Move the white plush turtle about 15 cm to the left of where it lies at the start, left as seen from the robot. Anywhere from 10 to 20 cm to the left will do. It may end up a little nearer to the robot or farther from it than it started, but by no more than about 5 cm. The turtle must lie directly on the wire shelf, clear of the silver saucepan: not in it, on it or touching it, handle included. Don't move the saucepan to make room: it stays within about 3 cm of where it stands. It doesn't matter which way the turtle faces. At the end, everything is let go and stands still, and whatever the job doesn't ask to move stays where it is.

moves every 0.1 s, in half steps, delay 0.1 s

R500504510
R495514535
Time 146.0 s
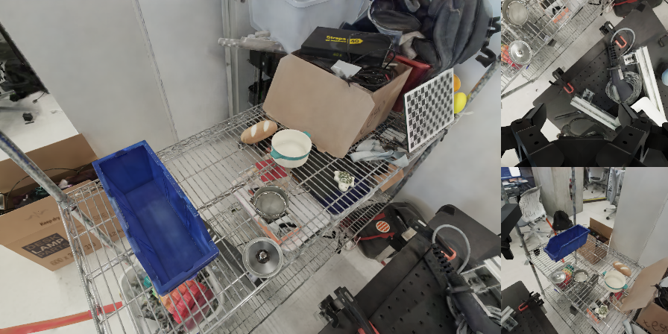C549 R570541283499600500599501490085

R490530577
R485554624500504500500
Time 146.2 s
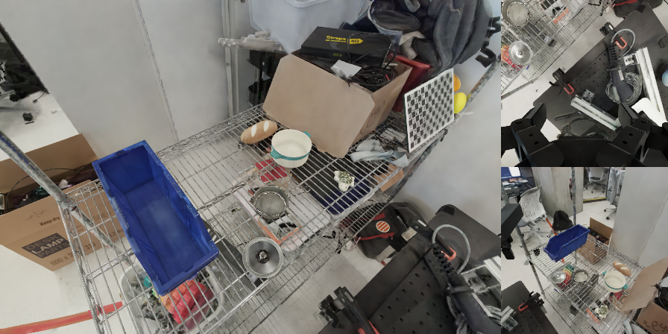C549 R570542285499600501599501490085

R482584669
R480618708500506500500
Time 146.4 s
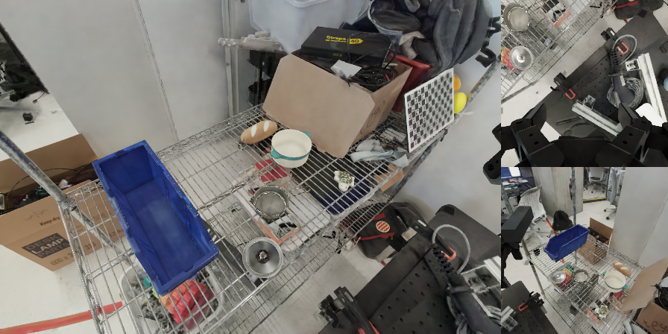C549 R569544291499600501599501489085

R483656736498506500500
R487632686
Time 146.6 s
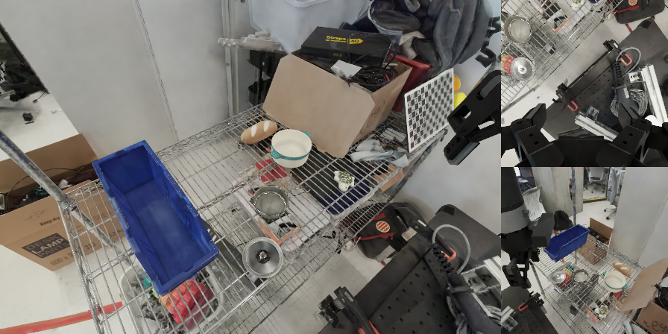C549 R568550303499600501599501488085

R490662694498506498500
R496692693498506498500
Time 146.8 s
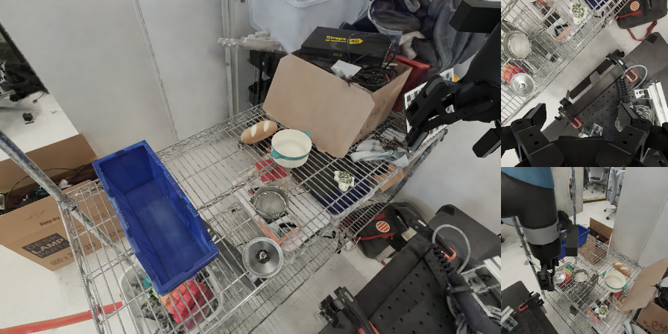C549 R567561319499600500599501487085

R498660652
R503692658500506500500
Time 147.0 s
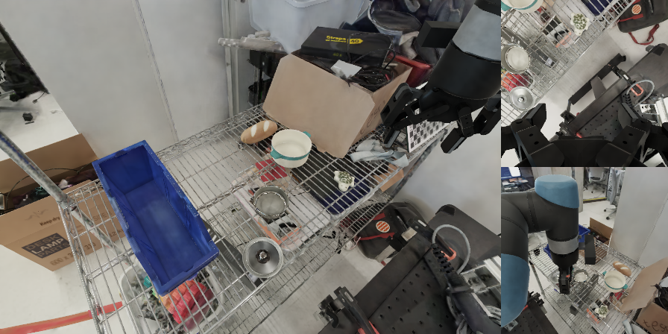C549 R566571330500600500599500486085

R508716653500506500500
R509676618
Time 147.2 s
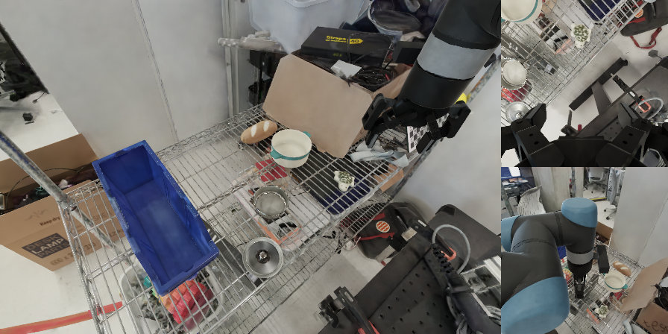C549 R566582339500600500599500485085

R512698614
R514704599498506500500
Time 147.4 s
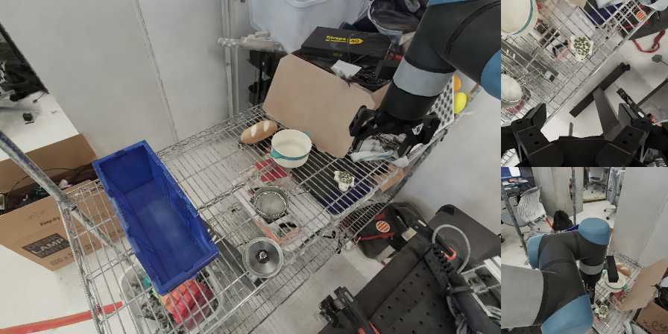C549 R567594347500600500599500484085

R516708589
R516694572
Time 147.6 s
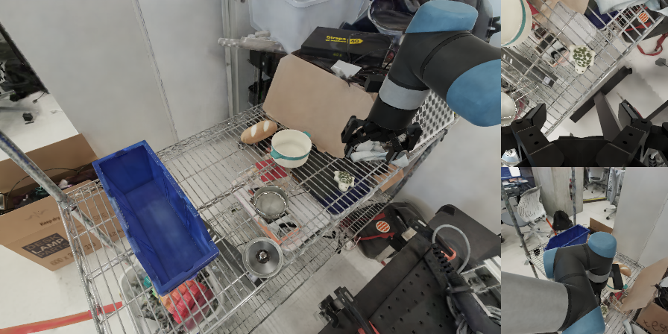C549 R567605353500600500598500483085

R514654552
R509606531
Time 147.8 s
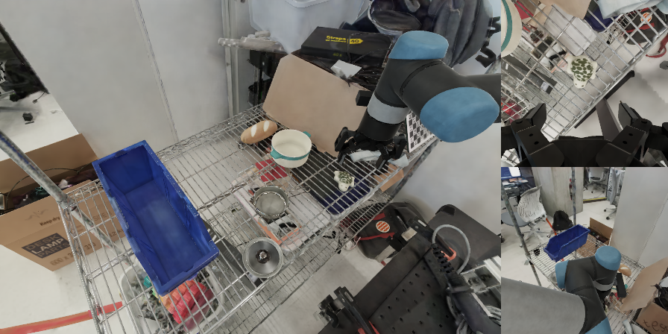C549 R568617357500600500598500482085

R507564517
R503536508
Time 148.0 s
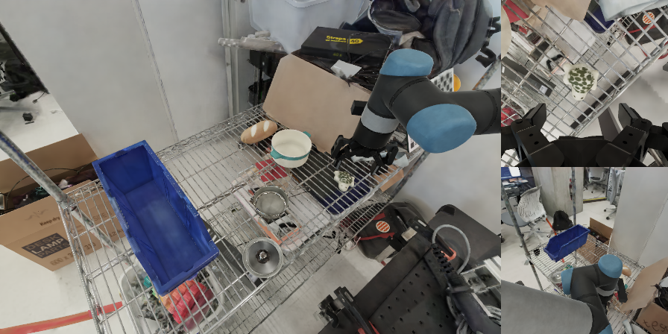C549 R569621359500600500598500482085

R503520504
R502510500
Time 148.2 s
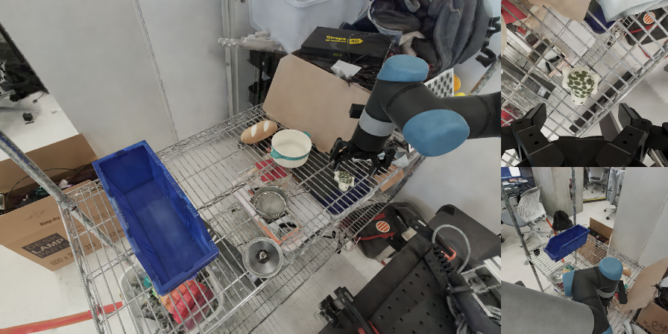C549 R569624359500600500598500481085

R502506500
hold
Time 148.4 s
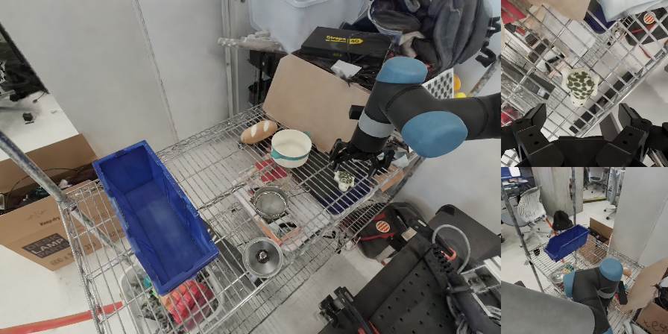C549 R569625359500600500598500481085

hold
hold
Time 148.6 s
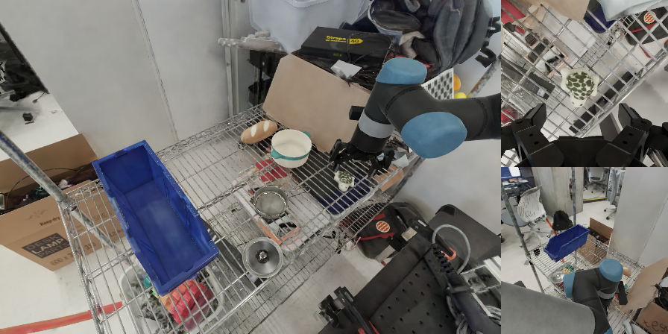C549 R569625359500600500598500481085

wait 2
R499504508500504500500
R499510518500508500500
R500516528500512500500
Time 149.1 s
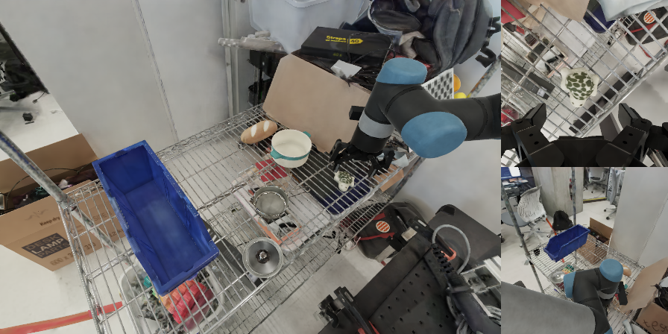C549 R569625360500600500598500481085

R500518528500510500500
R500526526500510500500
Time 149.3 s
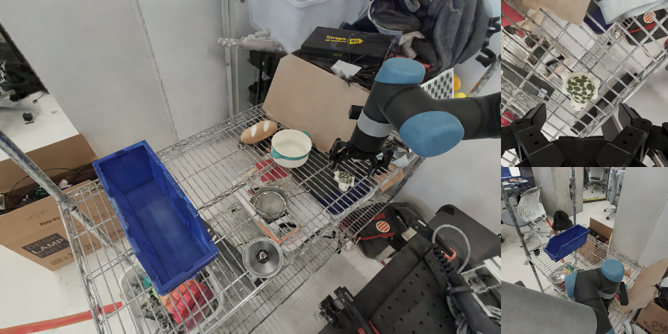C549 R569626362499600500598500479085

R500532524500508500500
R500536522500508500500
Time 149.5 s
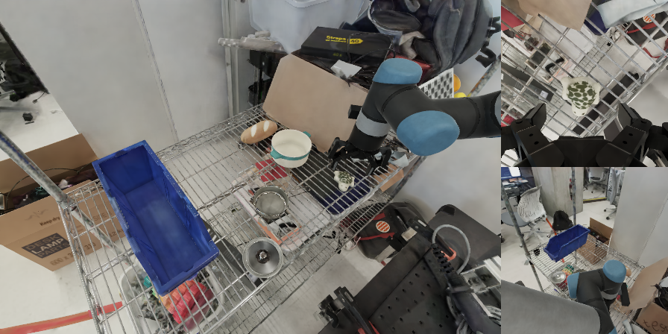C549 R569627363499600500597500477085

R501542516500506500500
R500546510
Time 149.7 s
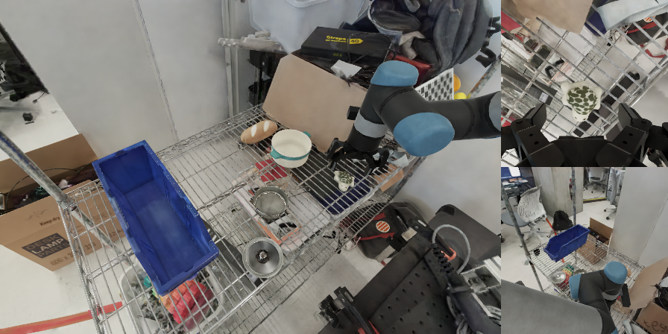C549 R569630364499600500597500475085

R501548506
R501540504
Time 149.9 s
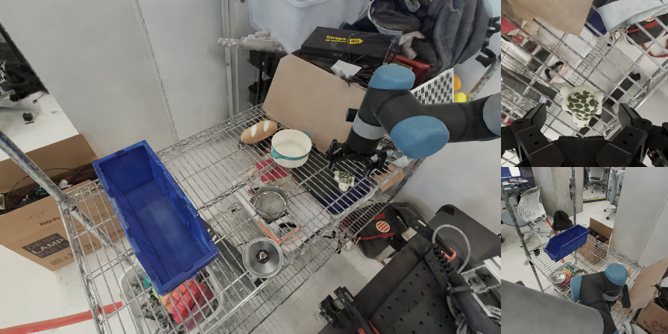C549 R569632365499600500597500475085

R500536502
R500532502
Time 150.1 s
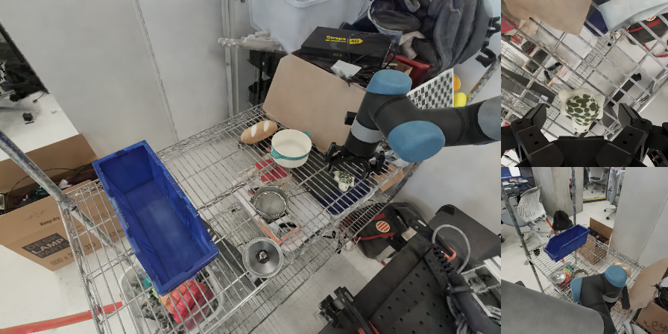C549 R569635365499600499597500475085

R500522502500500500460
R500516502500500500460
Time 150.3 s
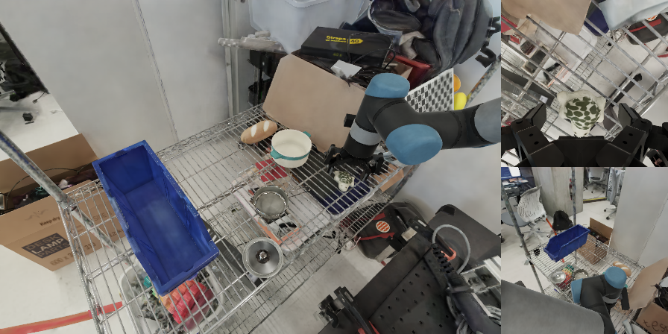C549 R569637365499600499597500475085

R500510500500500500460
R500506500
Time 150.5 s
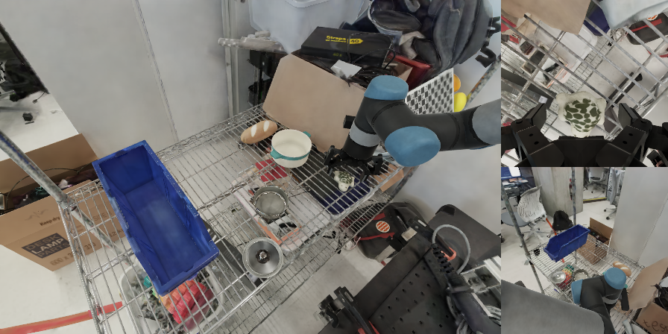C549 R569637365499600499597500475077

R498504500500500500460
R500502500500500500460
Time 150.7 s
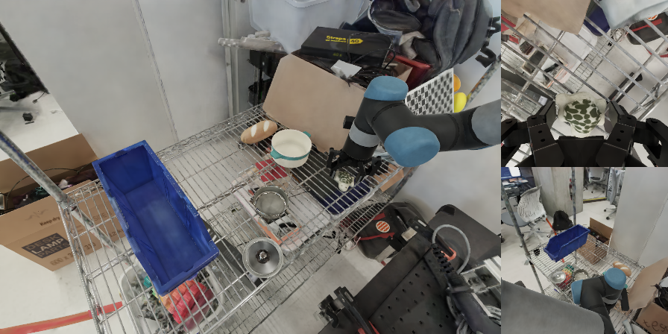C549 R569637365499600499597500475050

R500502500500500500460
R500500500500500500460
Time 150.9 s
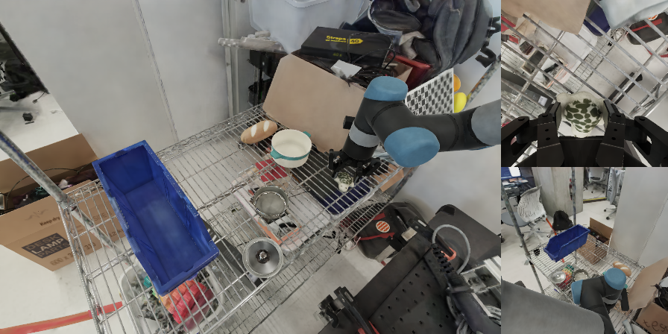C549 R569638365499600499597500475047

R500500500500500500460
R500500500500500500460
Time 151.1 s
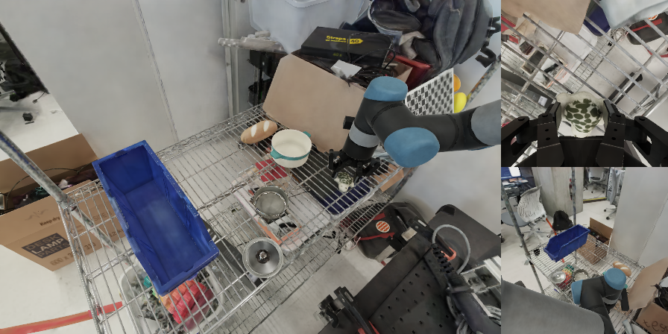C549 R569638365499600499597500475047

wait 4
R500470500
R500440500
R493416495500484500490
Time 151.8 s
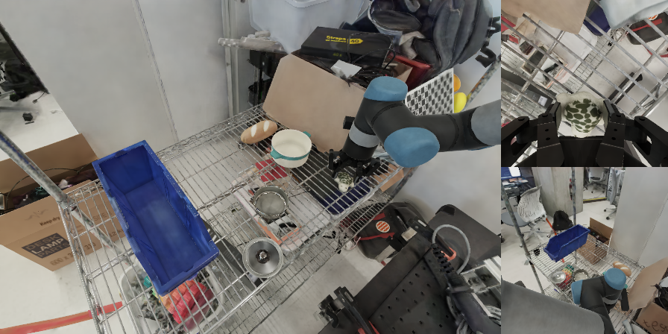C549 R569637365500600499597500475047

R488398490502468500490
R484408488502460500490
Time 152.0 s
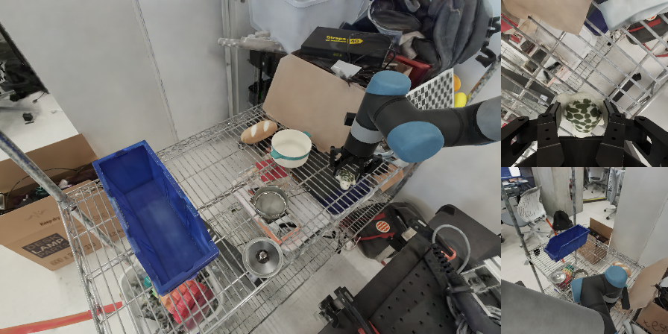C549 R569632365500600499597500477047

R482424487502458500490
R486448488502468500490
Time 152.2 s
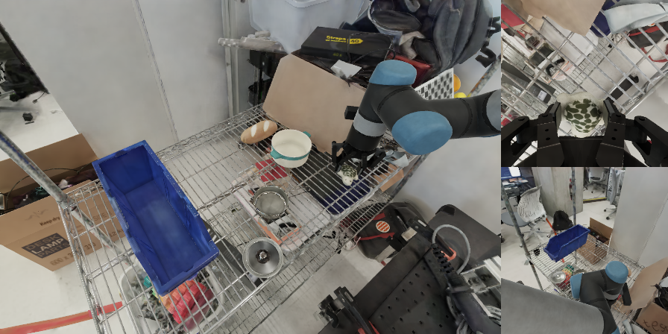C549 R568628364500600499599500484047

R491466491500478500490
R493480493500486500490
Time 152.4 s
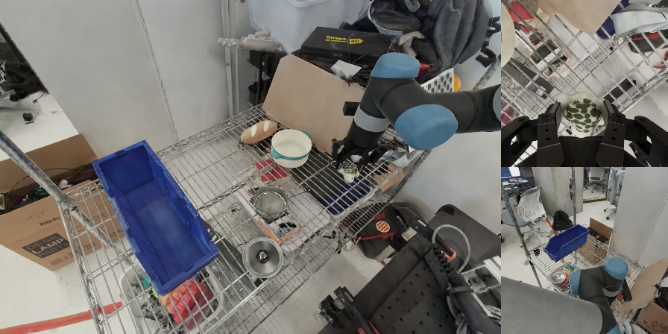C549 R568624364499600500600500493047

R495488495500492500490
R495490497
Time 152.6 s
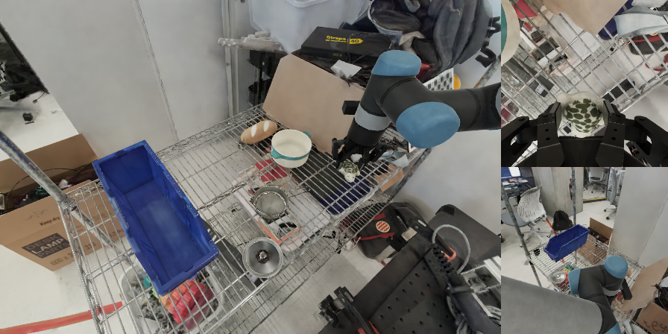C549 R567623363500600499600500495047

R495492497
R496492499
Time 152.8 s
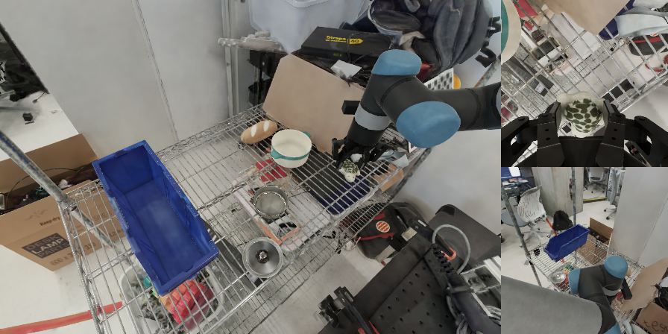C549 R567623363500600500600500496047

R498496498
hold
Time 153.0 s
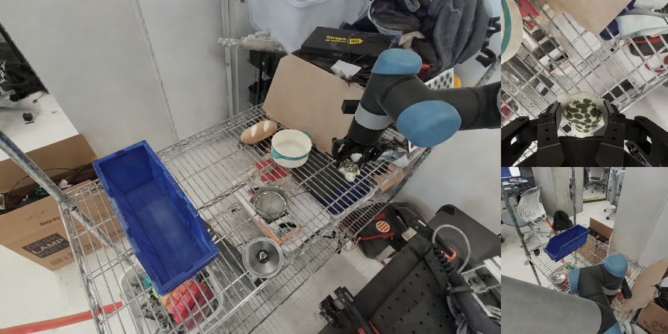C549 R567622363500600500600500496047

hold
hold
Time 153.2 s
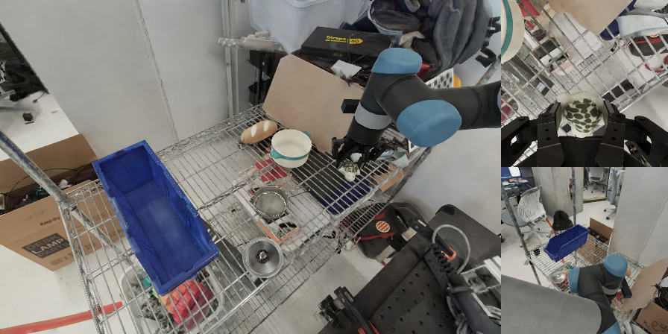C549 R567622363500600500600500496047

hold
R463508473
R389524412500496500490
R324538346500494500490
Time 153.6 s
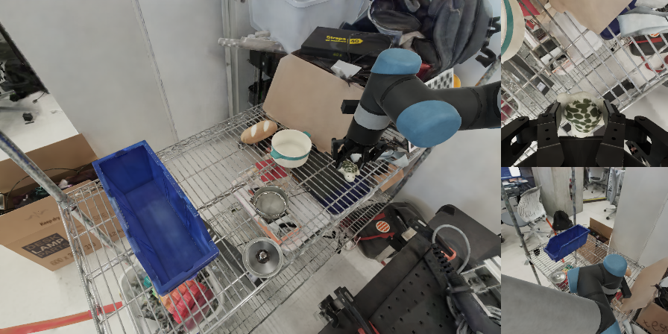C549 R565623361500600499600500497047

R340534359500494500490
R350532358500494500490
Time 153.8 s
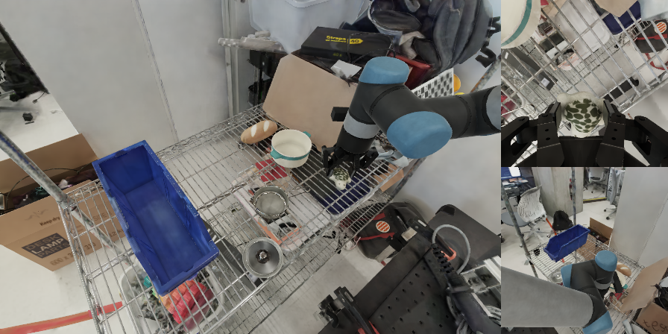C549 R553625352500600499600500498047

R401520400
R437512437
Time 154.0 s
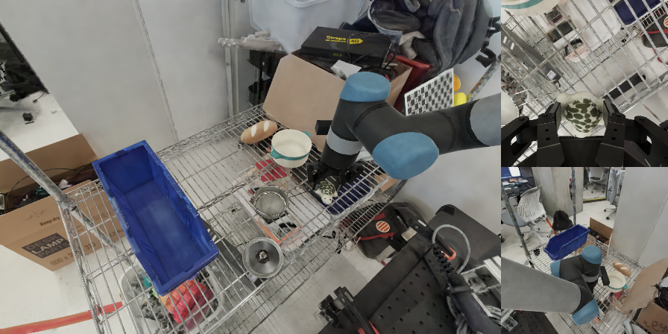C549 R545627344500600499600500499047

R466506465
R483502484
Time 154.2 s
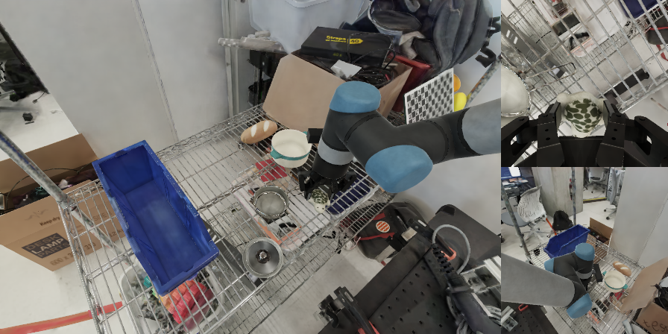C549 R542628341500600499600500500047

R493502493
R496500499
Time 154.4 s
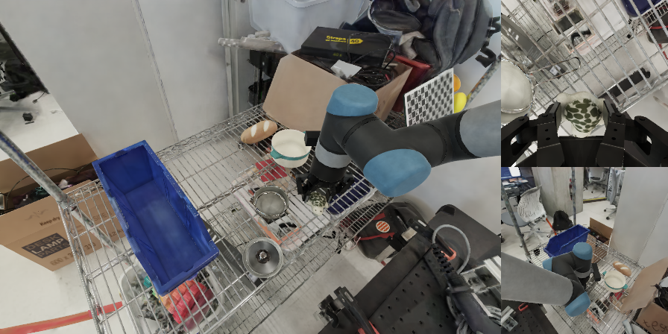C549 R541628340500600499600500500047

hold
hold
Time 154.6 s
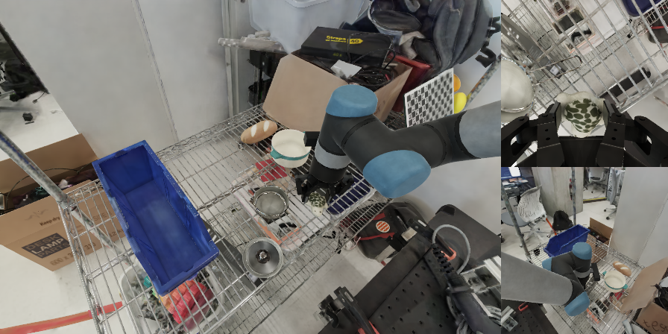C549 R541628339500600499600500500047

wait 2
R502512502
R502524502
R502534502
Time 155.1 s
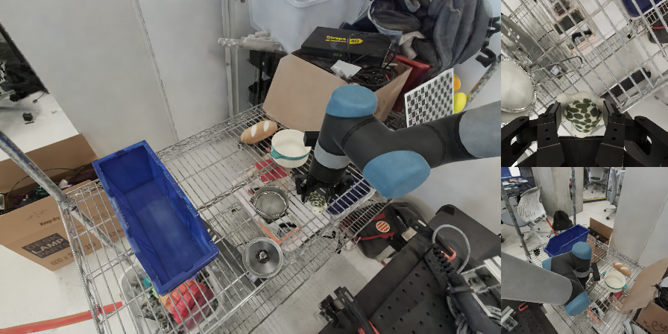C549 R541628340499600500600501500047

R502544500
R502550500
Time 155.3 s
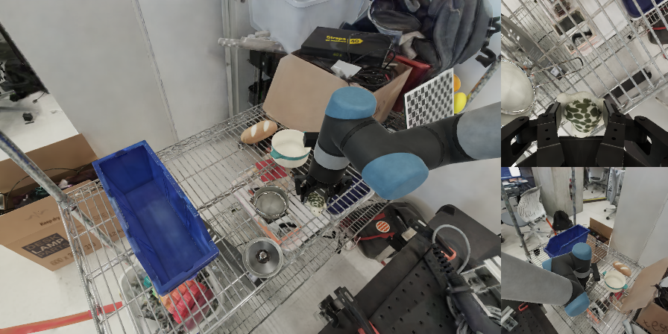C549 R540630340499600500600501500047

R504550497
R504546497
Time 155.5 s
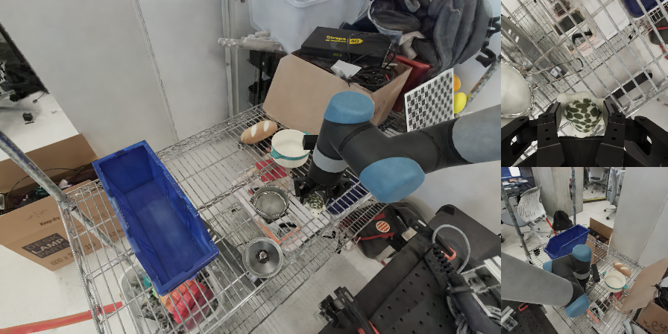C549 R540632340499600500600501500047

R504540497
R504530497500500498526
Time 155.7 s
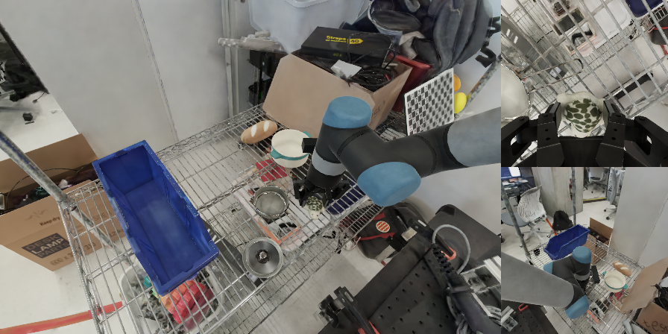C549 R540634340499600500600501500047

R503522495500500498526
R503516495500500498526
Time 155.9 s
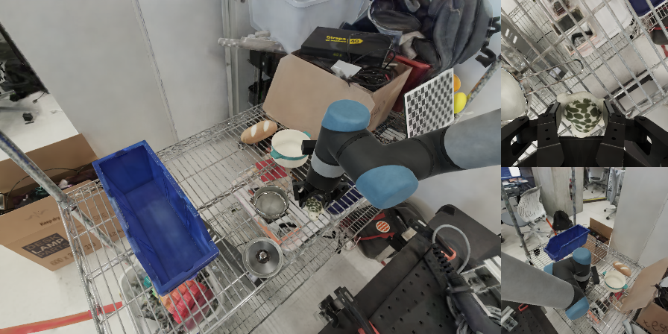C549 R540636340499600500600501500047

R503512495498500498526
R503510495498500498526
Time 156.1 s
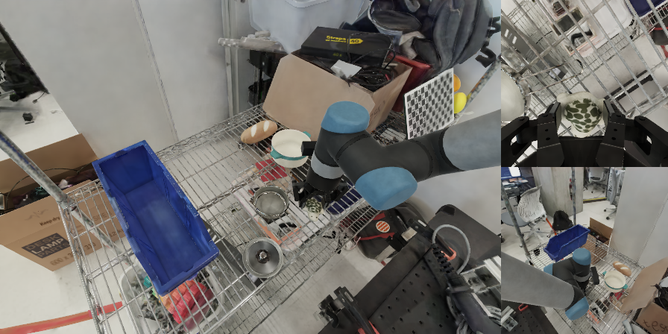C549 R540636340500600501600500500060

R503508495498500498512
R504508497
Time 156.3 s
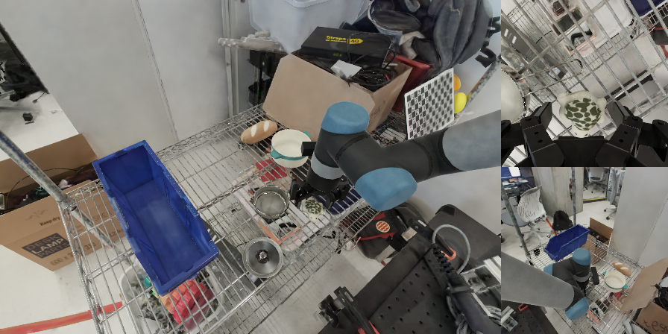C549 R541636340500600500600500500072

R502506498
hold
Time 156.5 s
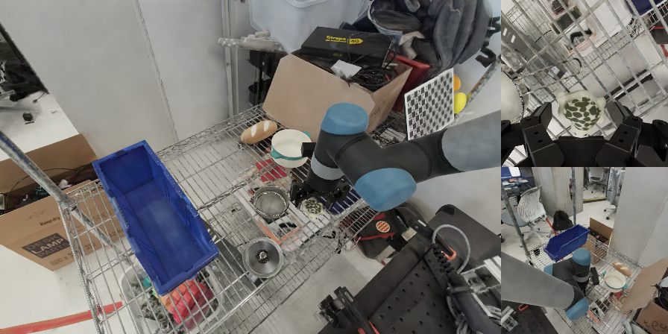C549 R541637340500600500600500500072

hold
hold
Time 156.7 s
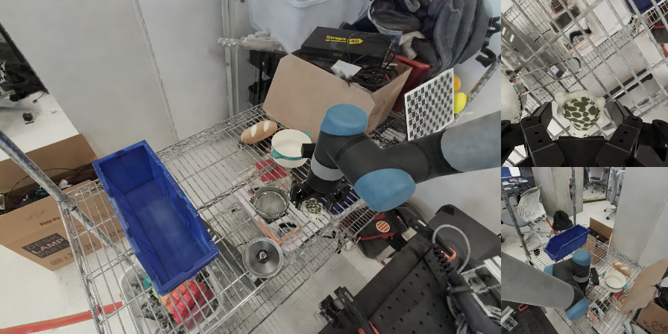C549 R541637340500600499600500500072

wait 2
R498468502
R500438502
R502392498500500502513
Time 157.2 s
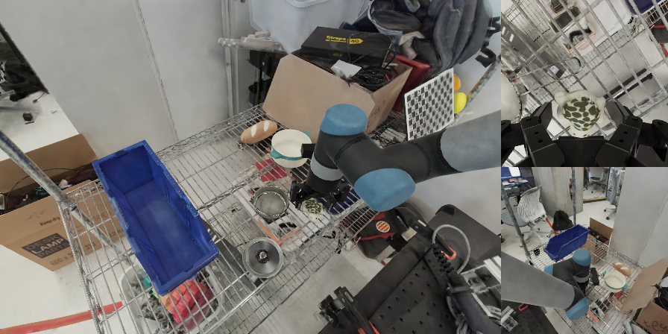C549 R541636340501600499600499500072

R504354497500500502513
R508334489502500502513
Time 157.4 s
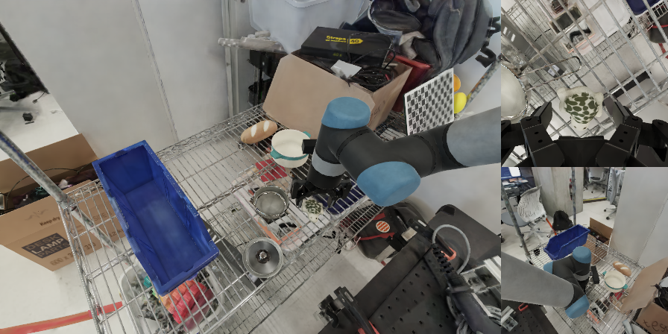C549 R541630339500600499600500500072

R513324482502500502513
R517350479502500500506
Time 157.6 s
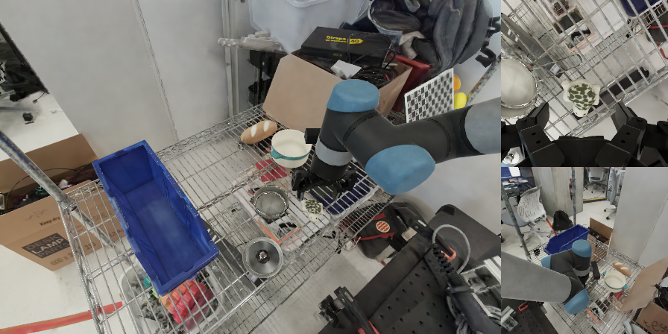C549 R541620339500600499600500500085

R517378479
R516418485
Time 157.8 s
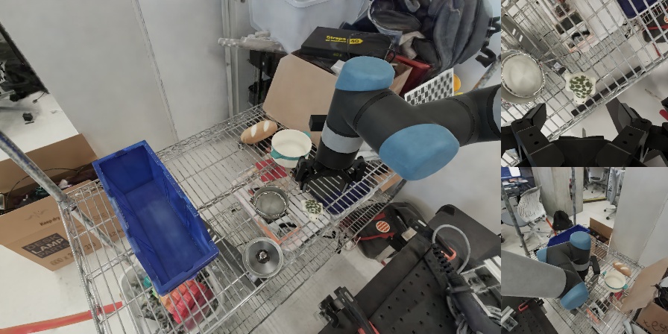C549 R542611337500600499600500500085

R513450490
R510470496
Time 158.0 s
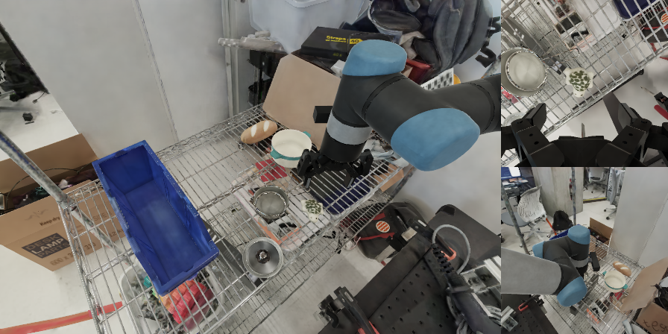C549 R543607336500600499600500500085

R506484499
R506490499
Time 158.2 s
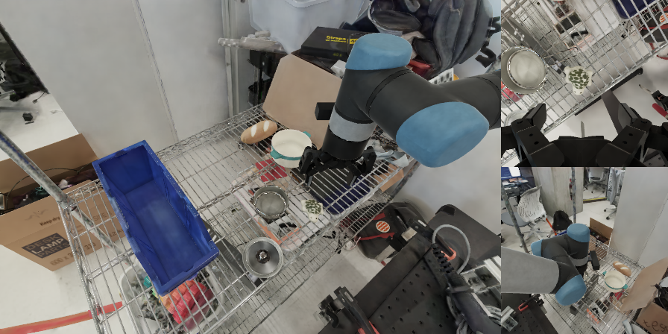C549 R543605336500600499600500500085

R504494501
R504494501
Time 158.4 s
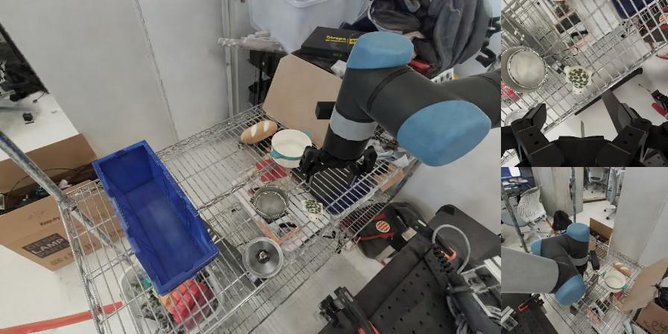C549 R543605336500600500600500500085

R504496501
hold
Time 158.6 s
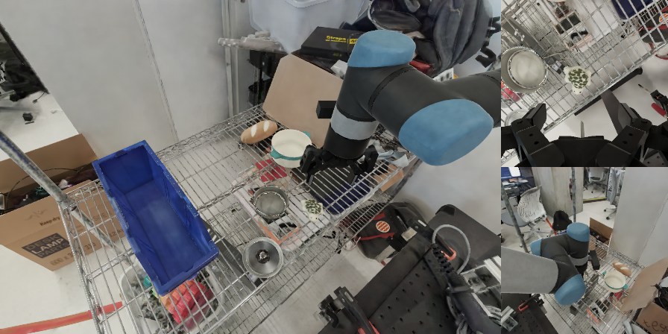C549 R543605336500600500600500500085

hold
hold
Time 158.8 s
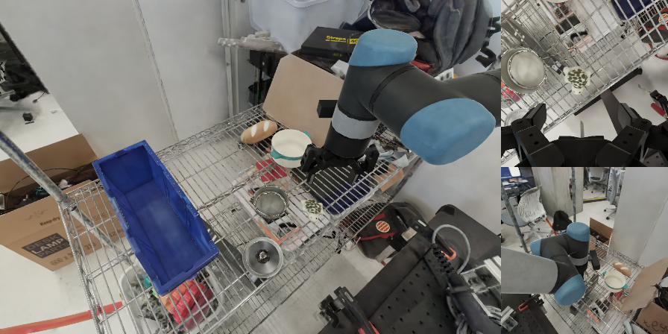C549 R544604336500600500600500500085

hold
hold
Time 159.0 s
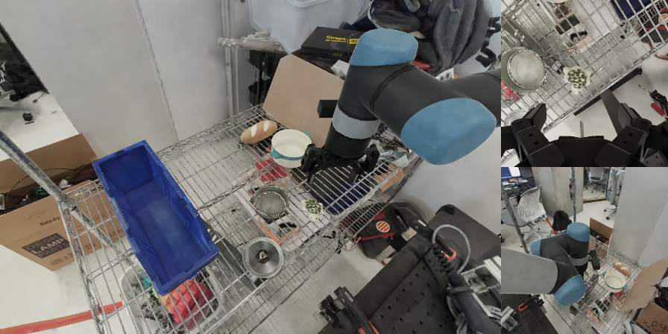C549 R544604336500600500600500500085

hold
hold
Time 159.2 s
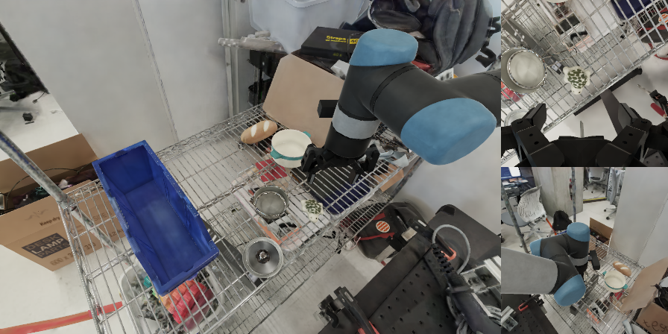C549 R544604336500600500600500500085

hold
hold
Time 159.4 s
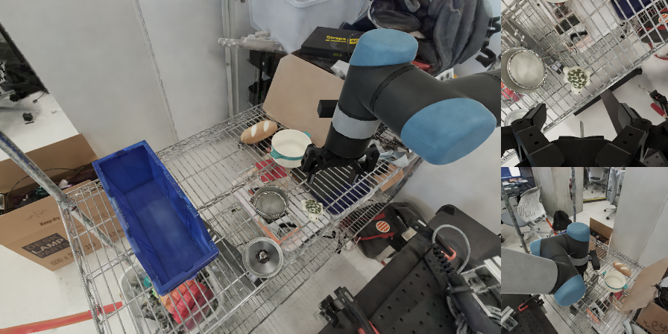C549 R544604336500600500600500500085

hold
hold
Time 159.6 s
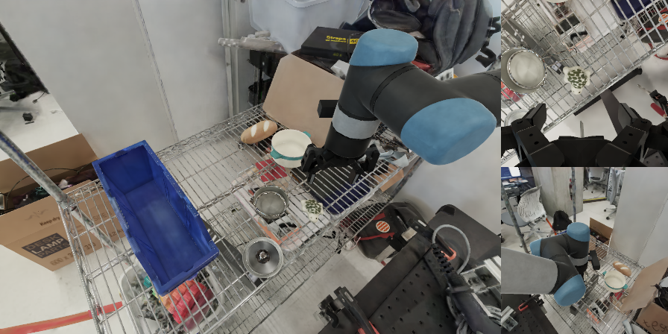C549 R544604336500600500600500500085

hold
hold
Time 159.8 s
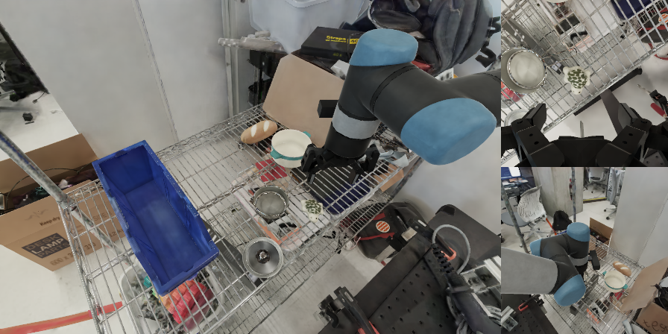C549 R544604336500600500600500500085

hold
hold
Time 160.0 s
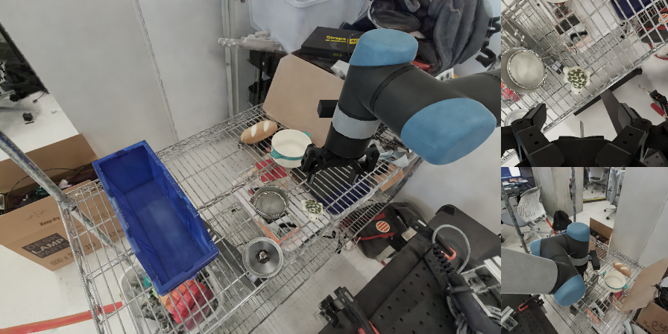C549 R544604336500600500600500500085

done
